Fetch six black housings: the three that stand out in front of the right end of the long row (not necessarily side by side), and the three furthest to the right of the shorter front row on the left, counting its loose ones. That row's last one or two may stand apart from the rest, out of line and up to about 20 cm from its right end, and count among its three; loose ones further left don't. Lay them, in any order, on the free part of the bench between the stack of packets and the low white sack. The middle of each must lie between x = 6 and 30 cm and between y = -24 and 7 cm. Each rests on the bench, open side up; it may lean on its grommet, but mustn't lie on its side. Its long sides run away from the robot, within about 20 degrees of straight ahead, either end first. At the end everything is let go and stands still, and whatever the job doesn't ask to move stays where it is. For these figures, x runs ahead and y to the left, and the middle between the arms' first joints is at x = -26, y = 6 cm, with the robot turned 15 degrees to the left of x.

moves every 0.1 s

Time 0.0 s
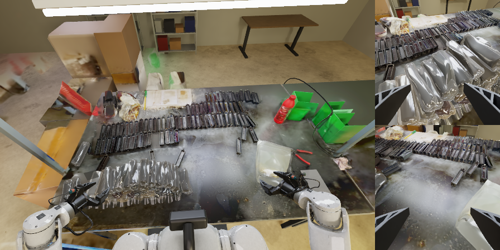C549 R597698335465558573590500543089e604692219 L393697325527558577594499467090e401690207

R499503508499501500460
R498505516499502500460
R493511534497505500460e518489520
R490517548495508500463e527486533
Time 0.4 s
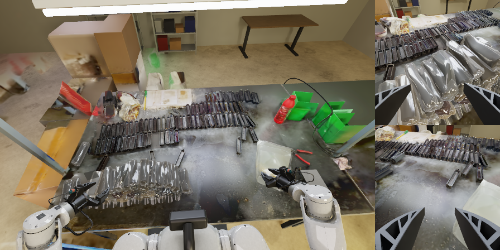C549 R597700342470559575593501537044e607691223 L393697325527558577594499467090e401690207

R486524555492511499475
R485526560491513499489
R484529564490515499500e531482572
R485534567489518499500e526482585
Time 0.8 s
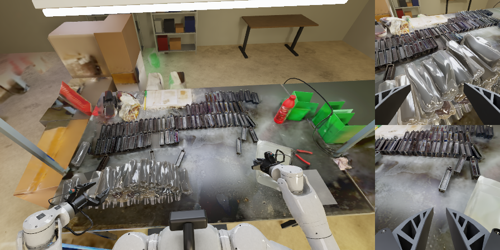C549 R593708363484566573598502520019e618687243 L393697325527558577594499467090e401690207

R485538570488520499500e519493597
R484543572487520499500e509507608
R482546571488518499500e497517607
R481547568489516499500e485519599
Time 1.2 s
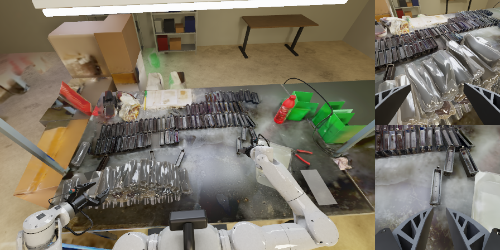C549 R590721389505575566600500492019e621687278 L393697325527558577594499467090e401690207

R481539553493508501500
R489529541497504501500
R495522528498503501500
R495517517
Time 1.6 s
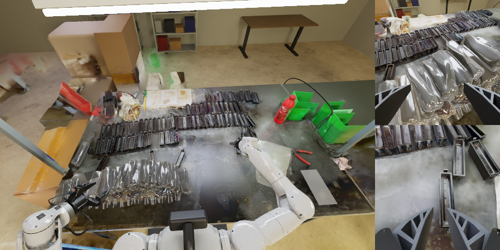C549 R584734407510580560599500484019e614693300 L393697325527558577594499467090e401690207

R499507508
R499504502
hold
hold
R501505503
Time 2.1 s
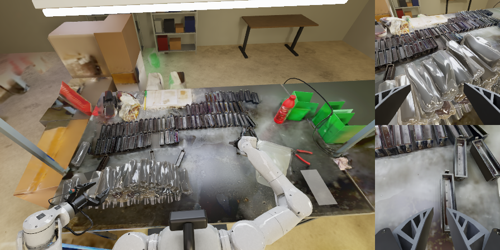C549 R584735408510580560599500483019e613693301 L393697325527558577594499467090e401690207

R503509506
R505517511500499499500
R507523515500498499500
R506525513
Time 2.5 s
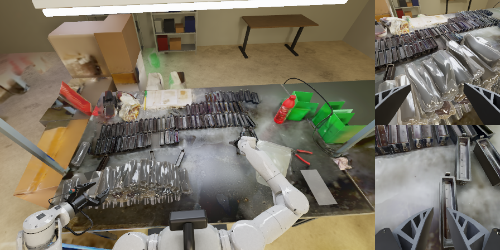C549 R585740413509579561599500485019e612695303 L393697325527558577594499467090e401690207

R505521510
R502515507
R501511505e498496505
R500506502499500500481e499494503
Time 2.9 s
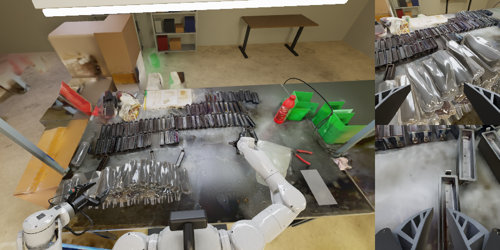C549 R587747416509580560599500485013e610696305 L393697325527558577594499467090e401690207

R501503500499500500481
R500501500500500500493
hold
R500493498
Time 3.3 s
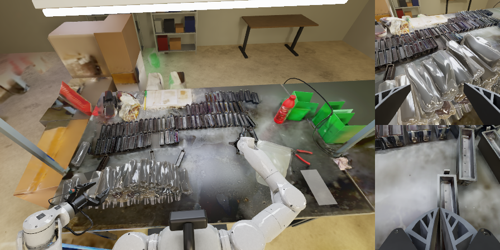C549 R587747416509580559599500485002e610695305 L393697325527558577594499467090e401690207

R499485497
R499468495
R499457493
R499461495
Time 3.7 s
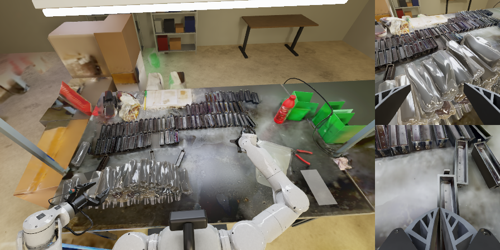C549 R586736413509580559599499485002e611692304 L393697325527558577594499467090e401690207

R499472497e502487497
R500486498e502490498
R502495499
hold
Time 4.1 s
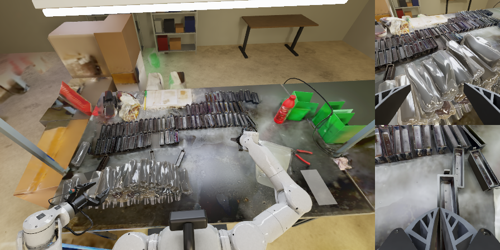C549 R586731413509580559599499485002e612689304 L393697325527558577594499467090e401690207

hold
hold
R499499491
R499499481
R500499460500502500499
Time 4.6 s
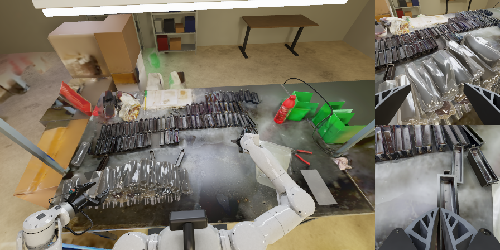C549 R586730407509580560599500485002e614689299 L393697325527558577594499467090e401690207

R500499443500504500499
R499504437500503500499
R498510439500503500499
R500523458
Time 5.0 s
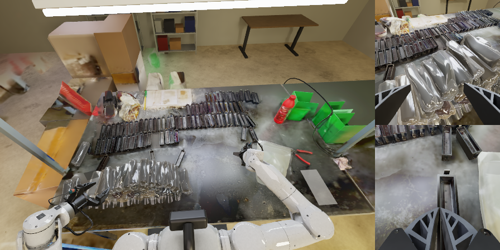C549 R586732386512579560598501480002e620688282 L393697325527558577594499467090e401690207

R500534477
R500534490
R500529495
R500520498
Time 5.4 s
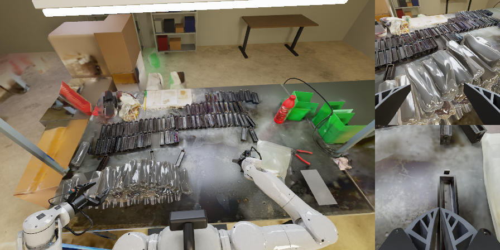C549 R586744380512579559598501479002e621688277 L393697325527558577594499467090e401690207

R500514498
R500507499500500500518
R500504500500500500518
R501502500500500500513
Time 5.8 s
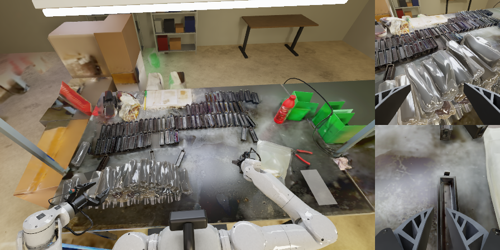C549 R586747380512579560598501479018e621688277 L393697325527558577594499467090e401690207

R501502499
hold
hold
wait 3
R500491500
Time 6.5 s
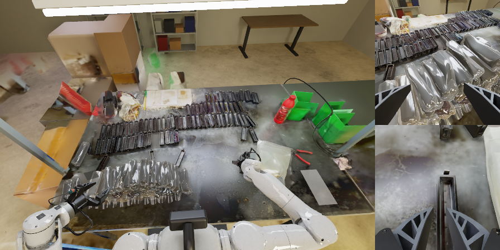C549 R587747380512580559598500479019e621688277 L393697325527558577594499467090e401690207

R500482500
R503469514
R506464525
R511471547504501499500
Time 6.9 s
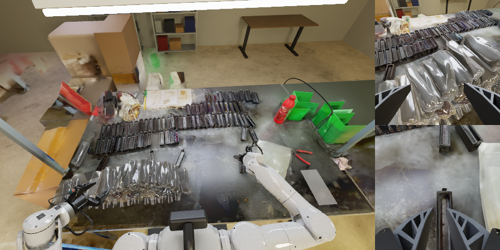C549 R588738384512580558598500480019e621688280 L393697325527558577594499467090e401690207

R515483561505502499500
R516494567504502499500
R517497569505502499500
R516502568505502499500
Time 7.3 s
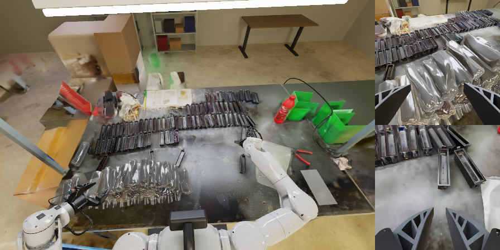C549 R594734410515575564597500477019e615690298 L393697325527558577594499467090e401690207

R516506566504503499500
R514512557502502500500
R512514549502501500500
R509511533
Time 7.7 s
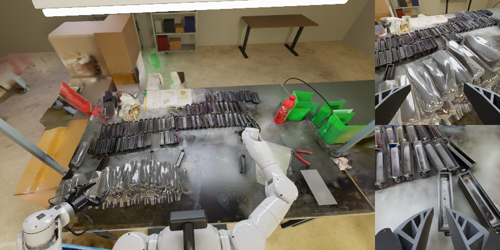C549 R600738436517572568597500475019e603692315 L393697325527558577594499467090e401690207

R504509520
R502504510
R501501503
R500498501
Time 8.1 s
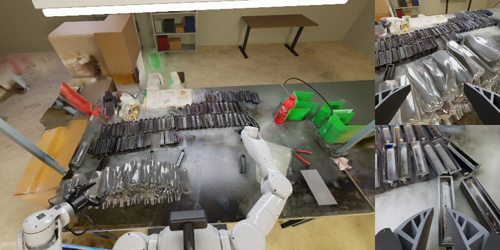C549 R600740439517572567597500475019e600692318 L393697325527558577594499467090e401690207

R499498501
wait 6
R501504502
R502509505499500500500
R502515508
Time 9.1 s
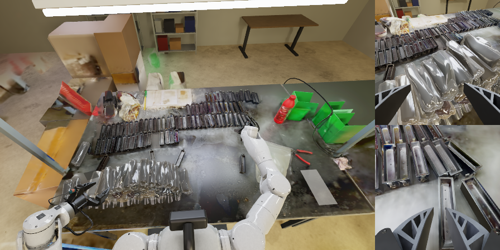C549 R601742441517572567597500475019e598693320 L393697325527558577594499467090e401690207

R502519509498500500500
R502516507
R502512504
R501507502500500500482
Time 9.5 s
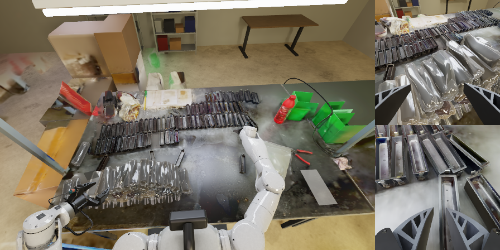C549 R601747444517573566597500475013e594694323 L393697325527558577594499467090e401690207

R501504500500500500482
R500502500500500500493
R500502500
R500494498
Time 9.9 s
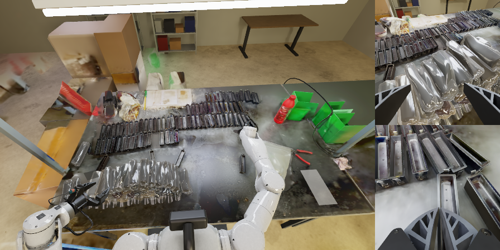C549 R601747444517573566597500475003e594693323 L393697325527558577594499467090e401690207

R499486496
R498469495
R497457494e510480493
R497461495e508481494
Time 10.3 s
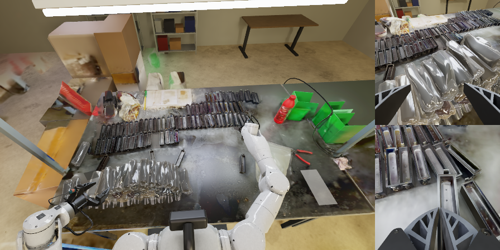C549 R600737441517573566597501474003e597690321 L393697325527558577594499467090e401690207

R500473495
R500489497
R500495500
hold
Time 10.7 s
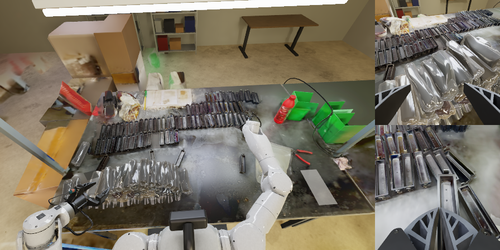C549 R601731440517573566597500475003e598687320 L393697325527558577594499467090e401690207

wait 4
R495499491
R491499482
R482500463500498500498
R475500447
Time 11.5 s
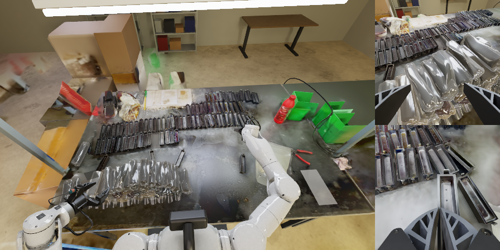C549 R596730430517573566597500475003e606688312 L393697325527558577594499467090e401690207

R470499436
R468499434500497500498
R467499433500496500498
R469500432
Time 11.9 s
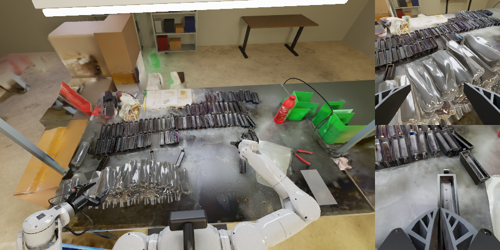C549 R584730403515573567597500477003e616688294 L393697325527558577594499467090e401690207

R470505436
R472511441500498500498
R481525459
R490536476
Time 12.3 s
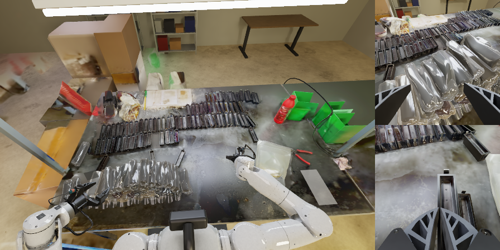C549 R576735383514572568598501479003e620688283 L393697325527558577594499467090e401690207

R496536489
R498530495
R500521498
R500516498
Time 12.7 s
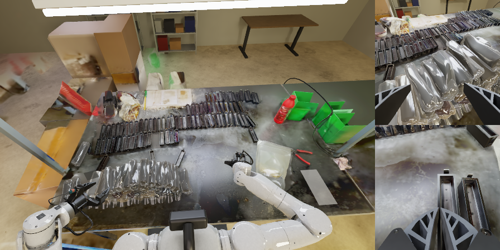C549 R575745382514572567598501479003e620689282 L393697325527558577594499467090e401690207

R500509499499500500517
R500505499499500500517
R500503500499500500513
R499502499
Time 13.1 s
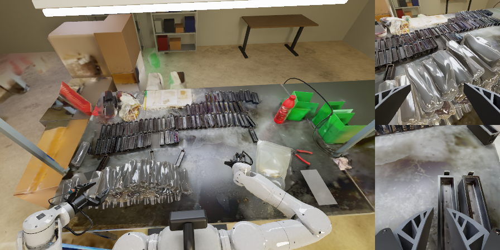C549 R575747382514573567598500479019e620689282 L393697325527558577594499467090e401690207

R499502499
hold
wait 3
R500491500
R501480500
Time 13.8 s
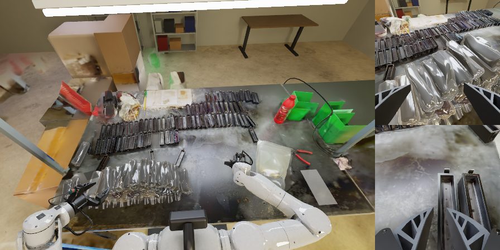C549 R575746381514574566598500479019e620689282 L393697325527558577594499467090e401690207

R511467513502499500500
R521462523502497500500
R540472540504495500500
R550484551505493500500
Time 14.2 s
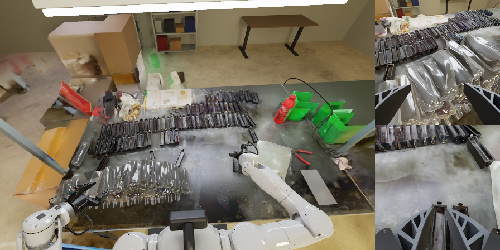C549 R581735390509572569599500487019e620688282 L393697325527558577594499467090e401690207

R559495552503492500500
R557497553503490500500
R558501553504491500500
R556505553503491500500
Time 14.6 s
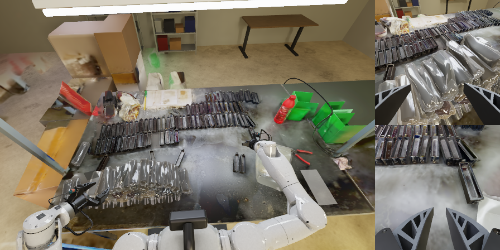C549 R605734415496568573600500505019e618689291 L393697325527558577594499467090e401690207

R550511546502493499500
R544513541502496500500
R530512528
R521510518
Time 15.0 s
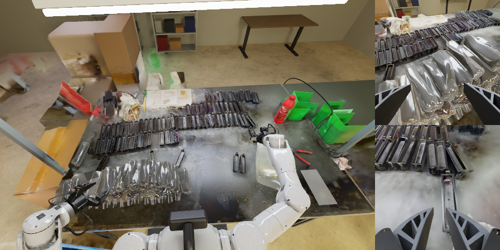C549 R619739429492567574599500511019e611690304 L393697325527558577594499467090e401690207

R509504509
R503501503
hold
hold
R500504505
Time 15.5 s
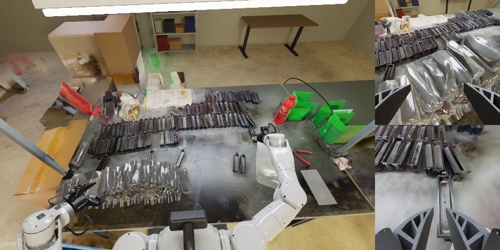C549 R621740432492567574599500510019e609690308 L393697325527558577594499467090e401690207

R499508509
R497515513499501499500
R497518515
R497516512
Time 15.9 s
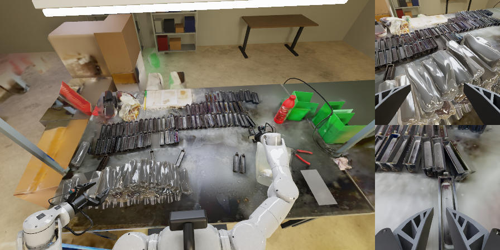C549 R619745436493567574600500509019e605692313 L393697325527558577594499467090e401690207

R500512506
R502506502500501500481
R501503501500500500481
R500501500500500500493
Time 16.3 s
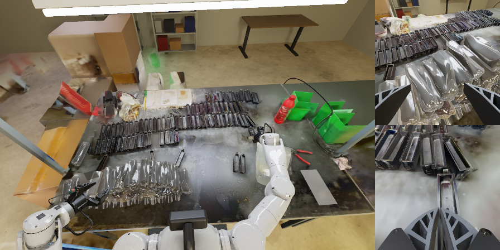C549 R619748438493567574600500509003e603693315 L393697325527558577594499467090e401690207

hold
R500493498
R499485497
R499468496
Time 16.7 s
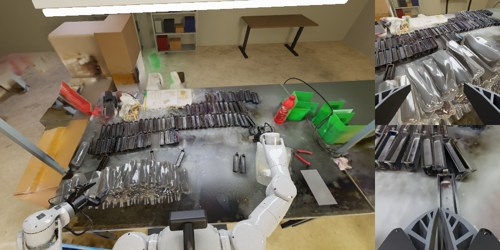C549 R619745437494568573600500509003e604691314 L393697325527558577594499467090e401690207

R499456494
R500460495
R500471497
R500486499
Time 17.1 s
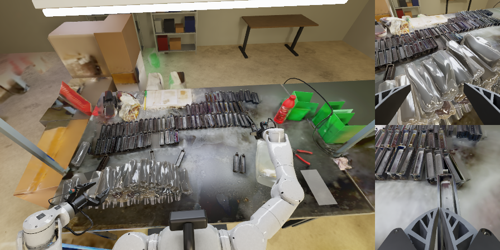C549 R619732435494568573600500509003e607687311 L393697325527558577594499467090e401690207

R500493500
R500498500
R501498500
R501498500
R500498500
R500498500
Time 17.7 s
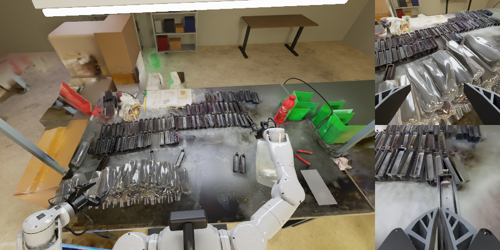C549 R619732435494567574600500509003e607687310 L393697325527558577594499467090e401690207

hold
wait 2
R493499494
R486499488501501500498
R469500474500504500498
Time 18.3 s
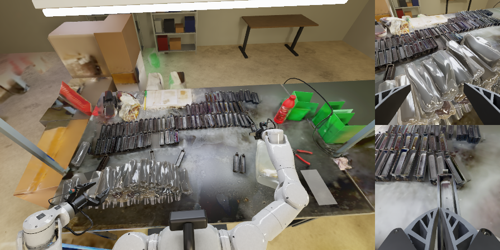C549 R615731431496567574600500506003e611687305 L393697325527558577594499467090e401690207

R456501462500506500498
R445500455500506500498
R444500451500508500498
R442500451500508500498
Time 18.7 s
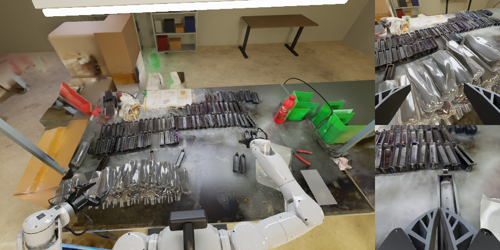C549 R596730413506567574600500492003e618689291 L393697325527558577594499467090e401690207

R442500451500508500498
R442500452500508500498
R441500452500507500498
R445507456499503500498
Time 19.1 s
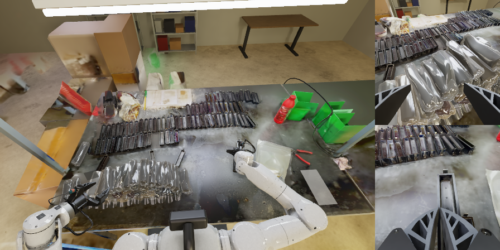C549 R575730393516566573598500479003e619689288 L393697325527558577594499467090e401690207

R448513460499500500498
R467526473
R480536485
R493536493
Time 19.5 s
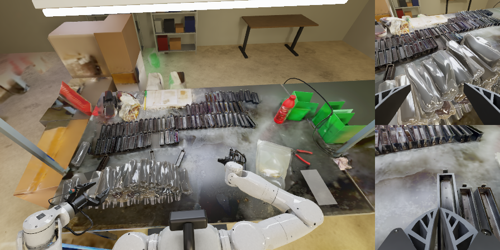C549 R564740383516566573598500478003e618691291 L393697325527558577594499467090e401690207

R496530496
R499521499
R500515499
R500509500500500500517
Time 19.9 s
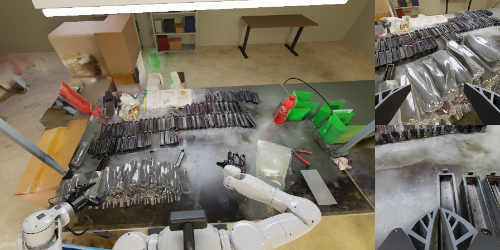C549 R563746383516567573598500479003e618692291 L393697325527558577594499467090e401690207

R500505500500500500517
R500503500500500500512
R500503499
R500503499
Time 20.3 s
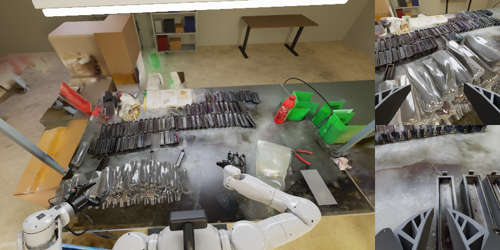C549 R564747383516566573598500479018e618692291 L393697325527558577594499467090e401690207

R500503499
hold
hold
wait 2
R500490500
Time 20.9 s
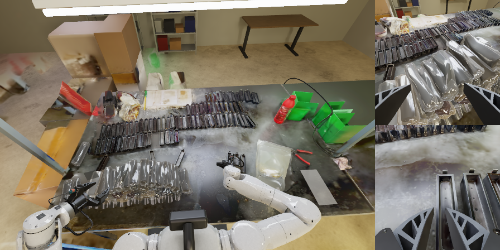C549 R563748383516566573598500479018e618693291 L393697325527558577594499467090e401690207

R500480500
R489466503500500500500
R479460504
R453467509498501502500
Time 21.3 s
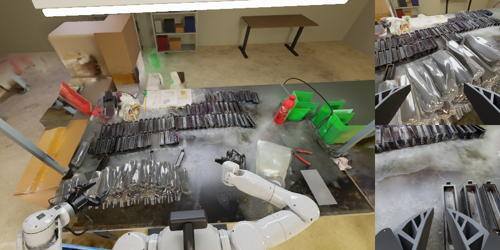C549 R558736383517569571597500477018e614690298 L393697325527558577594499467090e401690207

R435480511495502503500
R423491513493502503500
R423495513492503503500e440448565
R428496514491503501500
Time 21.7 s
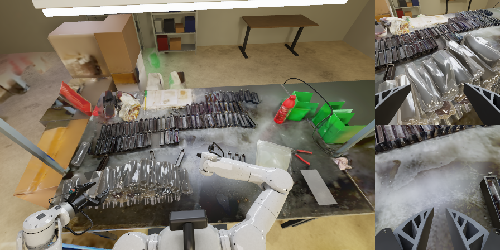C549 R529733386517578561596502472018e593680323 L393697325527558577594499467090e401690207

R428497514491504501500
R427501512492504502500e426477534
R426503512493504502500
R435509510494503502500
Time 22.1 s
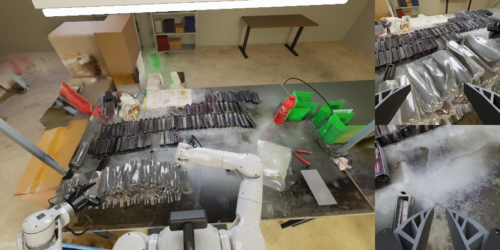C549 R500735390518585550594500466018e565672335 L393697325527558577594499467090e401690207

R443513508495502502500
R461512505e458496504
R474509503e471493500
R491503503
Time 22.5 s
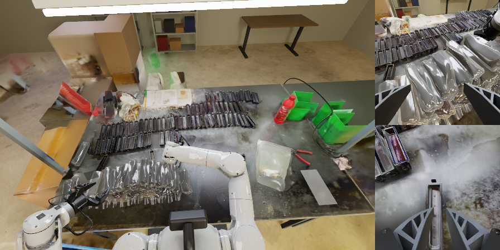C549 R486739391517587547593501465018e550672337 L393697325527558577594499467090e401690207

R497501500
hold
hold
R503504503
R506508505
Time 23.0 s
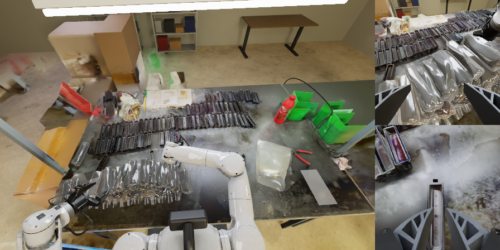C549 R486740392517587547594501465018e549672337 L393697325527558577594499467090e401690207

R509514508
R510518510
R508515508
R505511506
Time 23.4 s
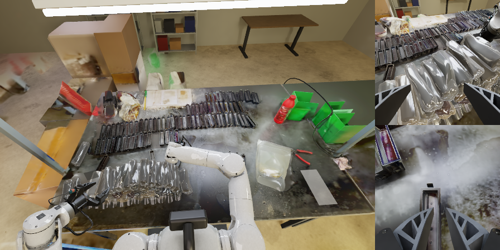C549 R489746395517587547593501464018e550675338 L393697325527558577594499467090e401690207

R502505503500500499482
R501503501500500499482
R499501500500499500494
hold
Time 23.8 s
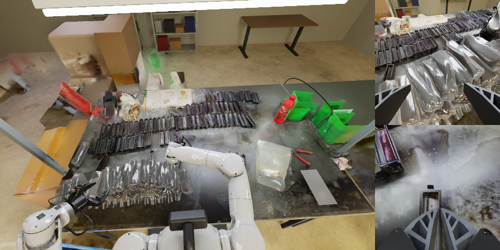C549 R489747396518586547593500465003e550676338 L393697325527558577594499467090e401690207

R501493501
R503485502
R504468506
R505457508
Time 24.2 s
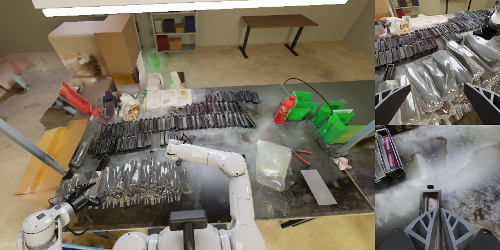C549 R490739397518587546594499465003e551673337 L393697325527558577594499467090e401690207

R504462509
R503473506
R502487503
R500493502
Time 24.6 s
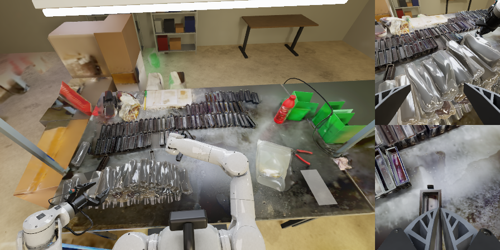C549 R491731399518587547594500465003e552669336 L393697325527558577594499467090e401690207

hold
hold
hold
hold
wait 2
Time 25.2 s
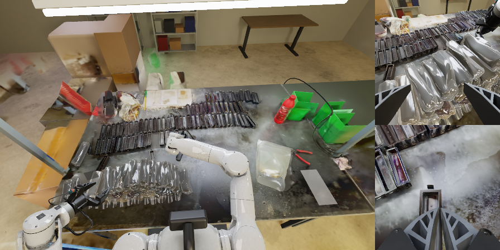C549 R491730399517587547594500465003e552669336 L393697325527558577594499467090e401690207

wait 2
R511500499
R521500497
R544500495500498500498
R561500492500496499498
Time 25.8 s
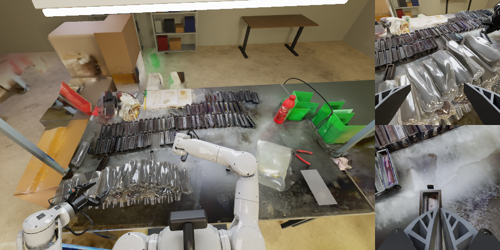C549 R499730398516587547594500467003e561668335 L393697325527558577594499467090e401690207

R574500491500495499498
R575500490500494500498
R578500490500495501498e567498460
R578500489500495500498e561500454
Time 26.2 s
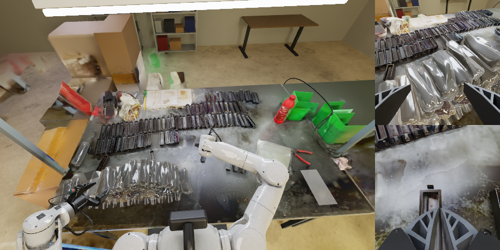C549 R533729395512586549597500476003e591668322 L393697325527558577594499467090e401690207

R575504489500496500498
R570510489
R548524492
R528535494
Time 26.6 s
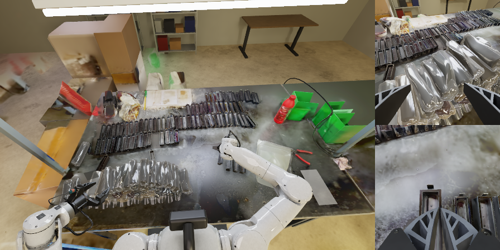C549 R557734394511586550598500478003e607673309 L393697325527558577594499467090e401690207

R510537494
R504532496
R499522498
R499516498
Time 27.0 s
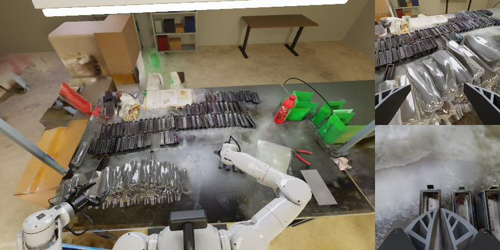C549 R559745393511586549598500478003e608676308 L393697325527558577594499467090e401690207

R499509499500499500517
R499506499500499499517
R499503498499499500512
R499503498
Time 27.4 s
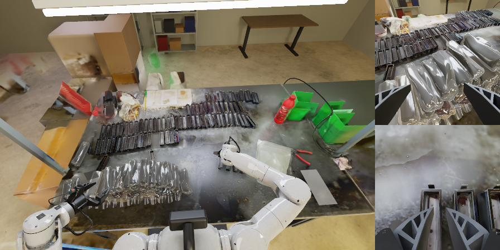C549 R558746393510586549598500479018e608677308 L393697325527558577594499467090e401690207

R499502499
hold
hold
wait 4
R500491500 L502491503500500500460
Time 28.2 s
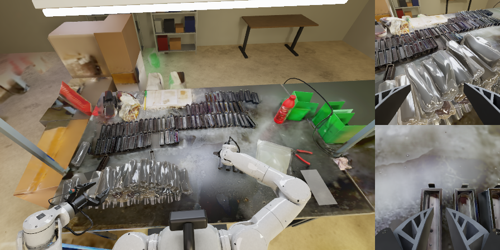C549 R558746392510587548598500479018e608677308 L393697326527558577595499467084e400689207

R500482500 L504483506500500500460
R506461500503501499500 L510468515500500500460e486478513
R511447497504501499500 L516457522500500500461e480472521
R526445490509500499500 L530465535499501501474
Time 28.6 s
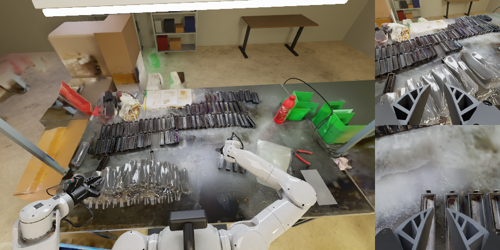C549 R562731391512585551598499479018e611675302 L397683333527557578595498469025e394682214

R541450484512500498500 L541474545500501501489
R555465477514501497500 L551489549e478466541
R559473476516500497500 L552499549498502501500e478471548
R561482472514500498500 L554505549498503501500
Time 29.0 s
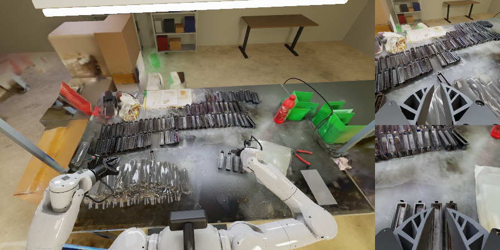C549 R584718383514573567598499480018e620684280 L415676353525556579595500470020e385672230

R562483472513501498500 L555506550498503500500
R555486475509502499500 L557507550498503499500e484489576
R548487478506502500500 L557508549498502499500e509445551
R533489485503501500500 L556515556496498500500e534405543
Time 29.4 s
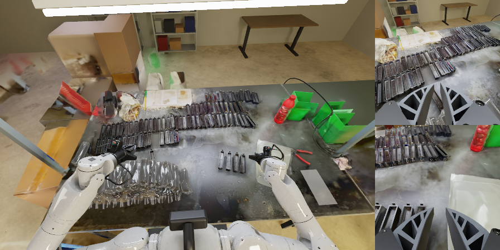C549 R605713375516565574598499480018e621697260 L430675369527555579595499469020e381664251

R524492490 L565523566493496502500e554388557
R510495496 L575536572490494503500e570392577
R505497499 L581548573488493504500e581411592
R501498500e500492496 L575562567487492505500e583440596
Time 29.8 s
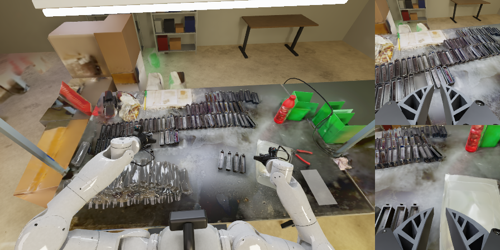C549 R609712373516565575598500479018e620699257 L449681393518560578598496480020e399635271

R501498500e501491495 L561567556487492505500
R501498500 L541564544489492504500
R501498500 L532559539492491503500
L528562535492491502500
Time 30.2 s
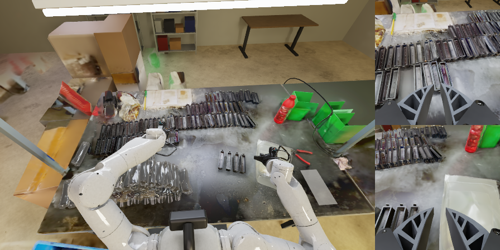C549 R609711373516564575598499479018e620697256 L465704412506570571600498494020e423631300

L527564533492491502500
L525565533493492502500e534544554
L527565532493493502500e532553550
Re500492496 L524560527494495500500
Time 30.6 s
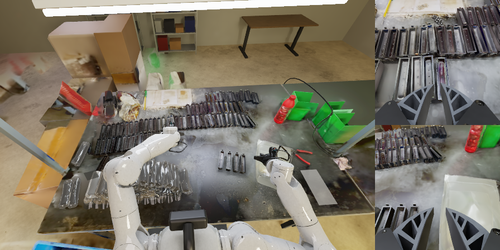C549 R609711373516564575598499479018e620697256 L472724425497576565600500505020e435644319

Re500491496 L522552523496498500500
L515537516
L510525510e504530513
L504512505e496519508
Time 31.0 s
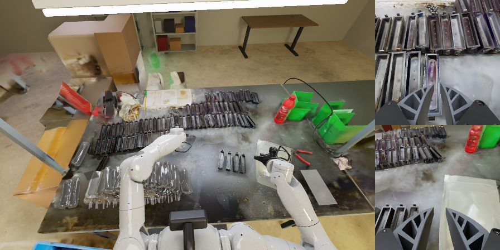C549 R609711373516564575598500479018e621695255 L479738433495577563600502506020e443658328

L501507501
L499502500
hold
hold
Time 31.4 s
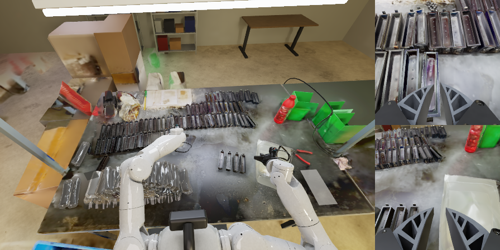C549 R609711373516564575598499479018e621695255 L479740433496578563600500506020e442660328

hold
L500506503500499500500
L500511506
L501518509500498500500
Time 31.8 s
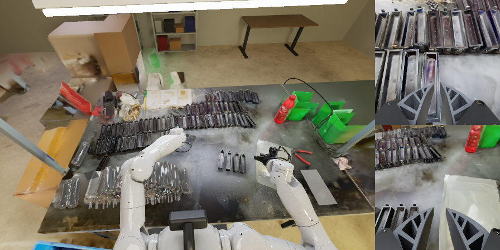C549 R609711373516564575598499479018e621695255 L479742435495578563600500508020e443663329

L501521511e506526508
L501519508e503524506
L501516504
L500508502500500500481
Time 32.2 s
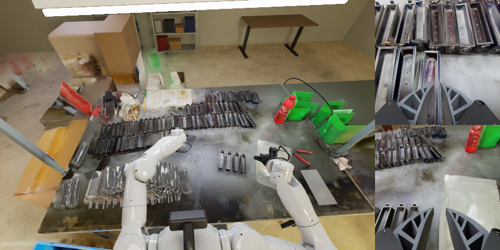C549 R609711373516564575598499479018e621695255 L478748438494578563600500509020e444670331

L502503501500500500481
L502501500500500500492
L501502500
L501494498
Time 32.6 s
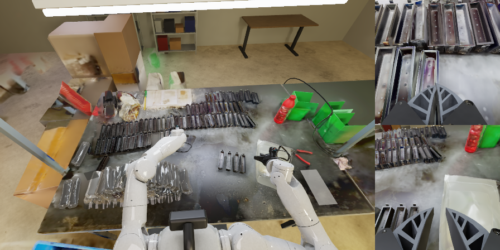C549 R609711373516564575598499479018e621695255 L479748438494578563600500509004e445670331

L502486496
L503468494
L502455494
L502459497e489483494
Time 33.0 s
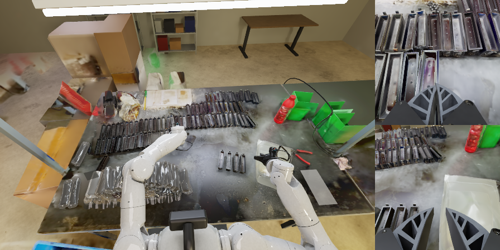C549 R609711373516564575598499479018e621695255 L479737435494578562600501509004e443664330

L501469498e490491497
L502486498
L501494500
L500498500
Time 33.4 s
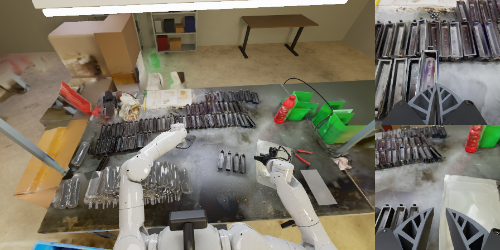C549 R609711373516564575598499479018e621695255 L480732435494578562600500509004e441662329

hold
L500498500
L500498501
L500498500
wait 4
L507500495
L513500489500501500497
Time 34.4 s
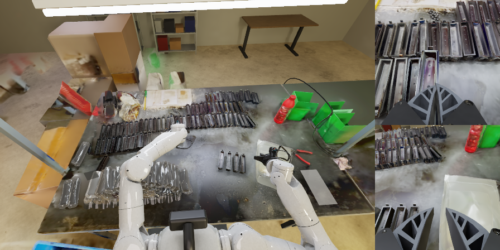C549 R609711373516564575598499479018e621695255 L480732434494578563600500510004e441662329

L529499476500505500497
L541499466500507500497
L549498458500510500497e499492497
L552498455500512500497e500494498
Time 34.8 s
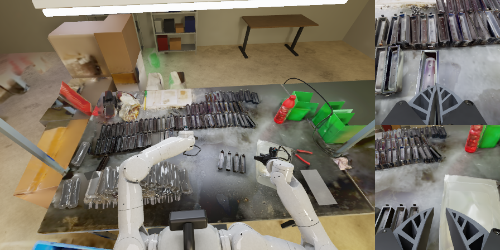C549 R609711373516564575598499479018e621695255 L495731423499577563600501501004e441658328

L554499454499512499497
L552499455500512500497
L554499454500511500497
L553500454500510500497
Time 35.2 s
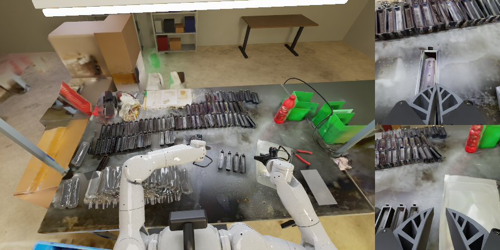C549 R609711373516564575598499479018e621695255 L519731403511577562599499484004e445656327

L548508459500507500497
L541517464500504501497
L525529477e518519507
L513536487e511524508
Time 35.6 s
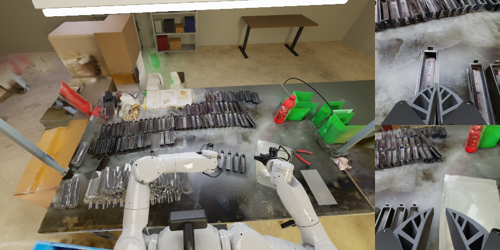C549 R609711373516564575598499479018e621695255 L533737393513577563598500479004e453658328

L503535494
L502529496
L500520499
L500514499
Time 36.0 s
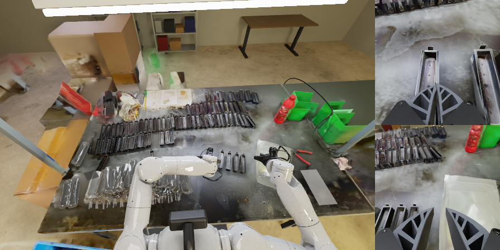C549 R609711373516564575598499479018e621695255 L533747391513577562598500479004e455664329

L500508500499500500516
L500505500499500500516
L500503500500500500512
L500503499
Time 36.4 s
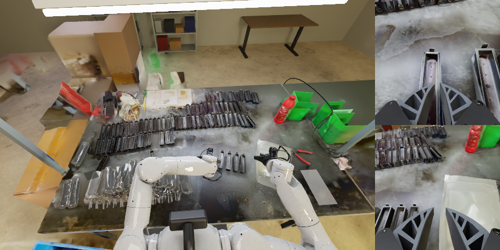C549 R609711373516564575598499479018e621695255 L533748392513577562598500479018e455664330

L500503499
L500503498
L500502499
hold
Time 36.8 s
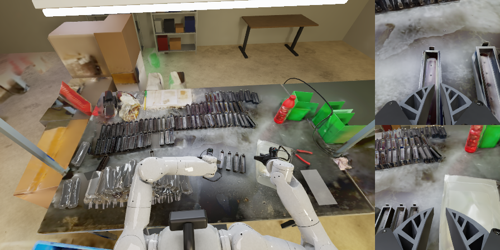C549 R609711373516564575598499479018e621695255 L533748391513578562598500479018e455664330

hold
hold
L500491500
L500481500
L493467506
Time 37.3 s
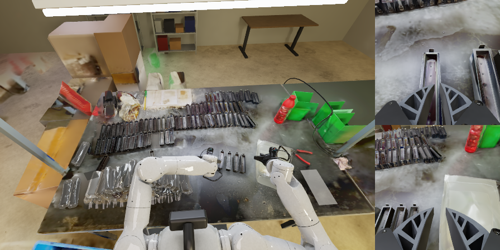C549 R609711373516564575598499479018e621695255 L533744391513578561598500479018e454663329

L485460513500498500500
L465467527501494500500
L451477537501492499500
L440489543500490500500
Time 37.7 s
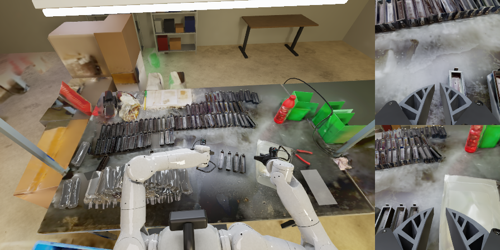C549 R609711373516564575598499479018e621695255 L519734401509578562599500486018e445658328

L439494544500488500500
L439498544500487500500
L439500543500487499500
L439503542499488499500
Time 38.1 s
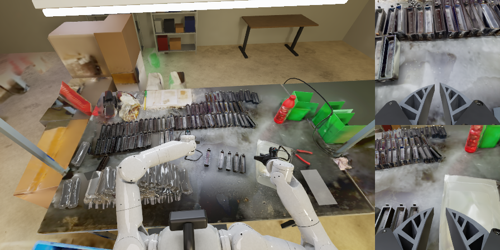C549 R609711373516564575598499479018e621695255 L498734415500578562600500500018e437659327

L439506541499489500500
L446511536500491500500
L454514530500493500500
L468513520499497500500
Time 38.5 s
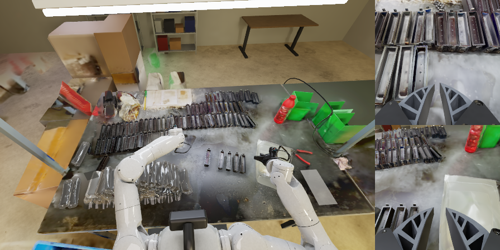C549 R609711373516564575598499479018e621695255 L475738430493579561599500512018e433664329

L479510513
L490505506
L495502502
L498500501
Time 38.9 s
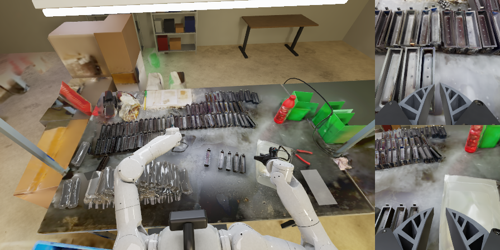C549 R609711373516564575598499479018e621695255 L471740432492579561599500513018e432666329

L498500501
hold
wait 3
L498504504
L497508508
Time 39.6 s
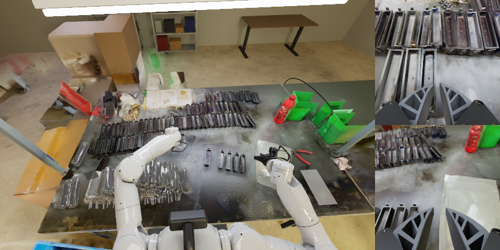C549 R609711373516564575598499479018e621695255 L471740433493579561599499513018e432667329

L497516511
L498520513
L498518509
L500513506e512503502
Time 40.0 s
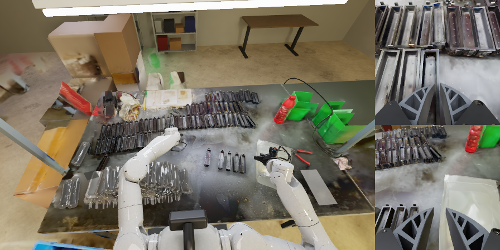C549 R609711373516564575598499479018e621695255 L469747438493579561599499513018e436672331

L501507502500500500482e510498501
L501500502501500501482
L502497501501501501493
L502498501
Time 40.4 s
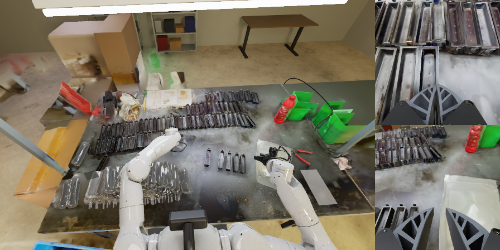C549 R609711373516564575598499479018e621695255 L469749438492579561599500513003e438671331

L502490499
L503482497
L503467495
L503457494
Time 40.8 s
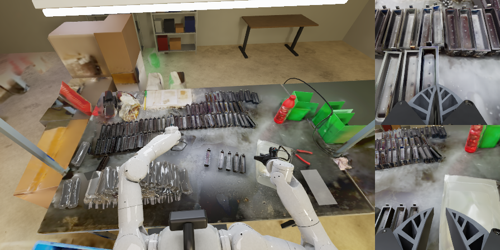C549 R609711373516564575598499479018e621695255 L469743436492579560599501512003e437668330

L503460496
L503470497
L502486498
L501494500
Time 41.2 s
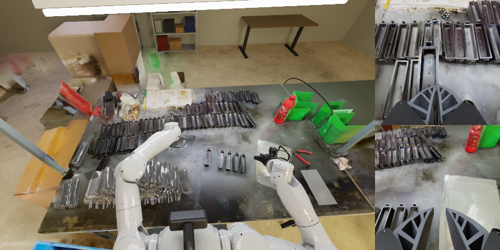C549 R609711373516564575598499479018e621695255 L470731435492579561599500512003e436662328

hold
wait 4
L508499495
L516499490
L534499479500504499498
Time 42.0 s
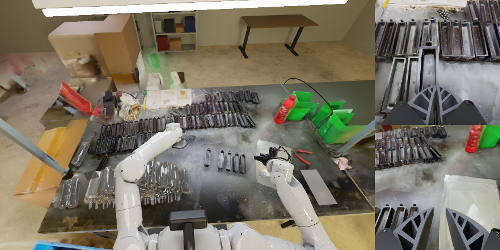C549 R609711373516564575598499479018e621695255 L474731432493579561599500512003e436661328

L548499470500507500498
L557498463500509500497
L561498461500510500498e509496499
L561498460500511500498e511499500
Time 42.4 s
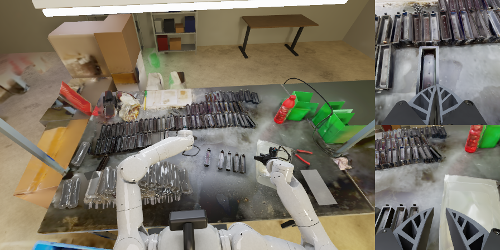C549 R609711373516564575598499479018e621695255 L493730421498579562600501502003e439658327

L562501460500512499498
L561502459500512500498
L561499460500511501498
L562499460500509500498
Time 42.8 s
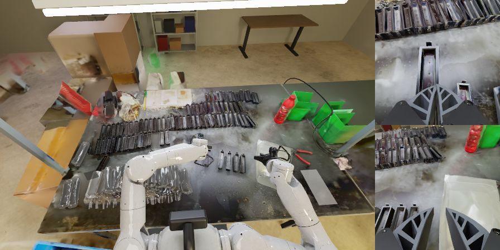C549 R609711373516564575598499479018e621695255 L521730404509579561599500485003e448657327

L562500460500508500498
L556507462500505500498
L550513467e536516500
L532527479e525523503
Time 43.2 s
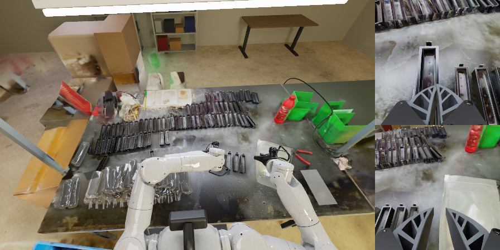C549 R609711373516564575598499479018e621695255 L542733391513578561598500480003e461659327

L518538487
L505535496
L501529498
L500520500
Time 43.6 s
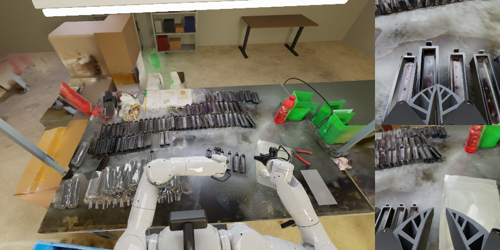C549 R609711373516564575598499479018e621695255 L545745389513578561598500479003e464665328

L500515499
L500508500500500500516
L500505500500500500516
L500503500500500500512
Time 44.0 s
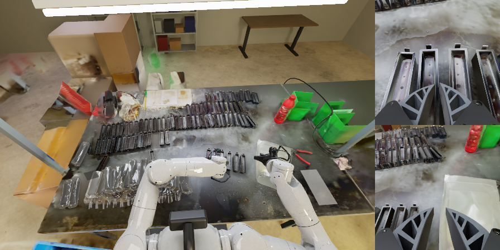C549 R609711373516564575598499479018e621695255 L545747389513578561598500479017e465667329

L500503500
L500502500
L500502500
hold
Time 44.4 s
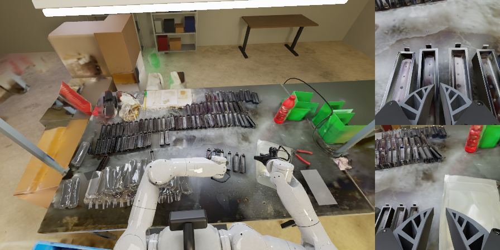C549 R609711373516564575598499479018e621695255 L545748389513578561598500479018e465667328

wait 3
L500492500
L500484500
L499465496
L497452492
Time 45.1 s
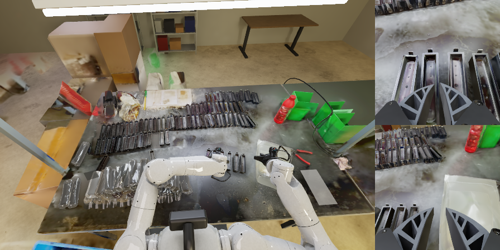C549 R609711373516564575598499479018e621695255 L544740388513579560598500479018e464663328

L497449488
L496454485
L497467486
L498477491
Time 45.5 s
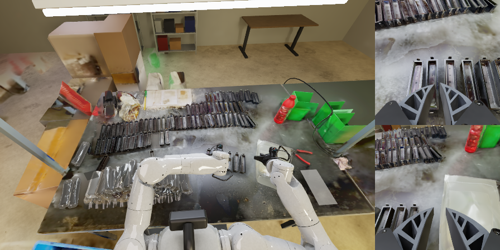C549 R609711373516564575598499479018e621695255 L543726383513579560598500479018e460655325

L499489496e497499500
L500495499e498503502
hold
hold
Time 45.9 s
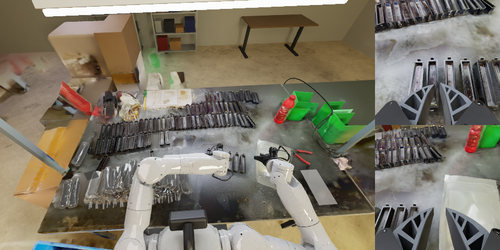C549 R609711373516564575598499479018e621695255 L543723382513578561598500479018e459655325

hold
hold
hold
hold
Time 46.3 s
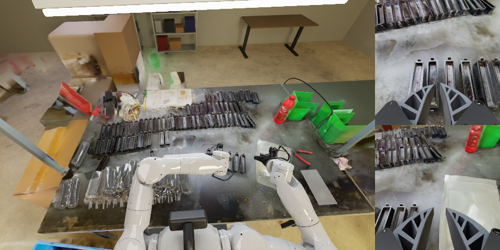C549 R609711373516564575598499479018e621695255 L543723382513578561598500479018e459655325

hold
hold
hold
hold
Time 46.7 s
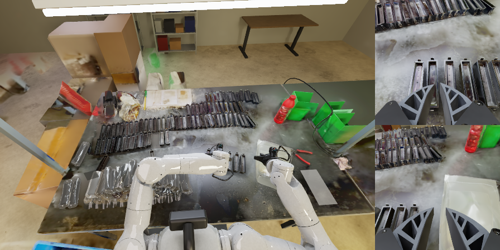C549 R609711373516564575598499479018e621695255 L543723382513578561598500479018e459655325

hold
hold
hold
hold
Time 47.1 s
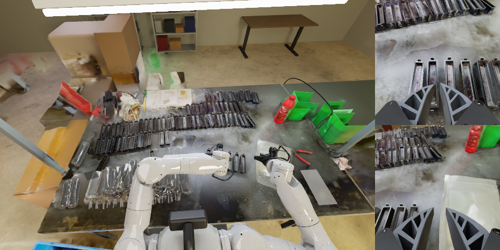C549 R609711373516564575598499479018e621695255 L543723382513578561598500479018e459655325

done
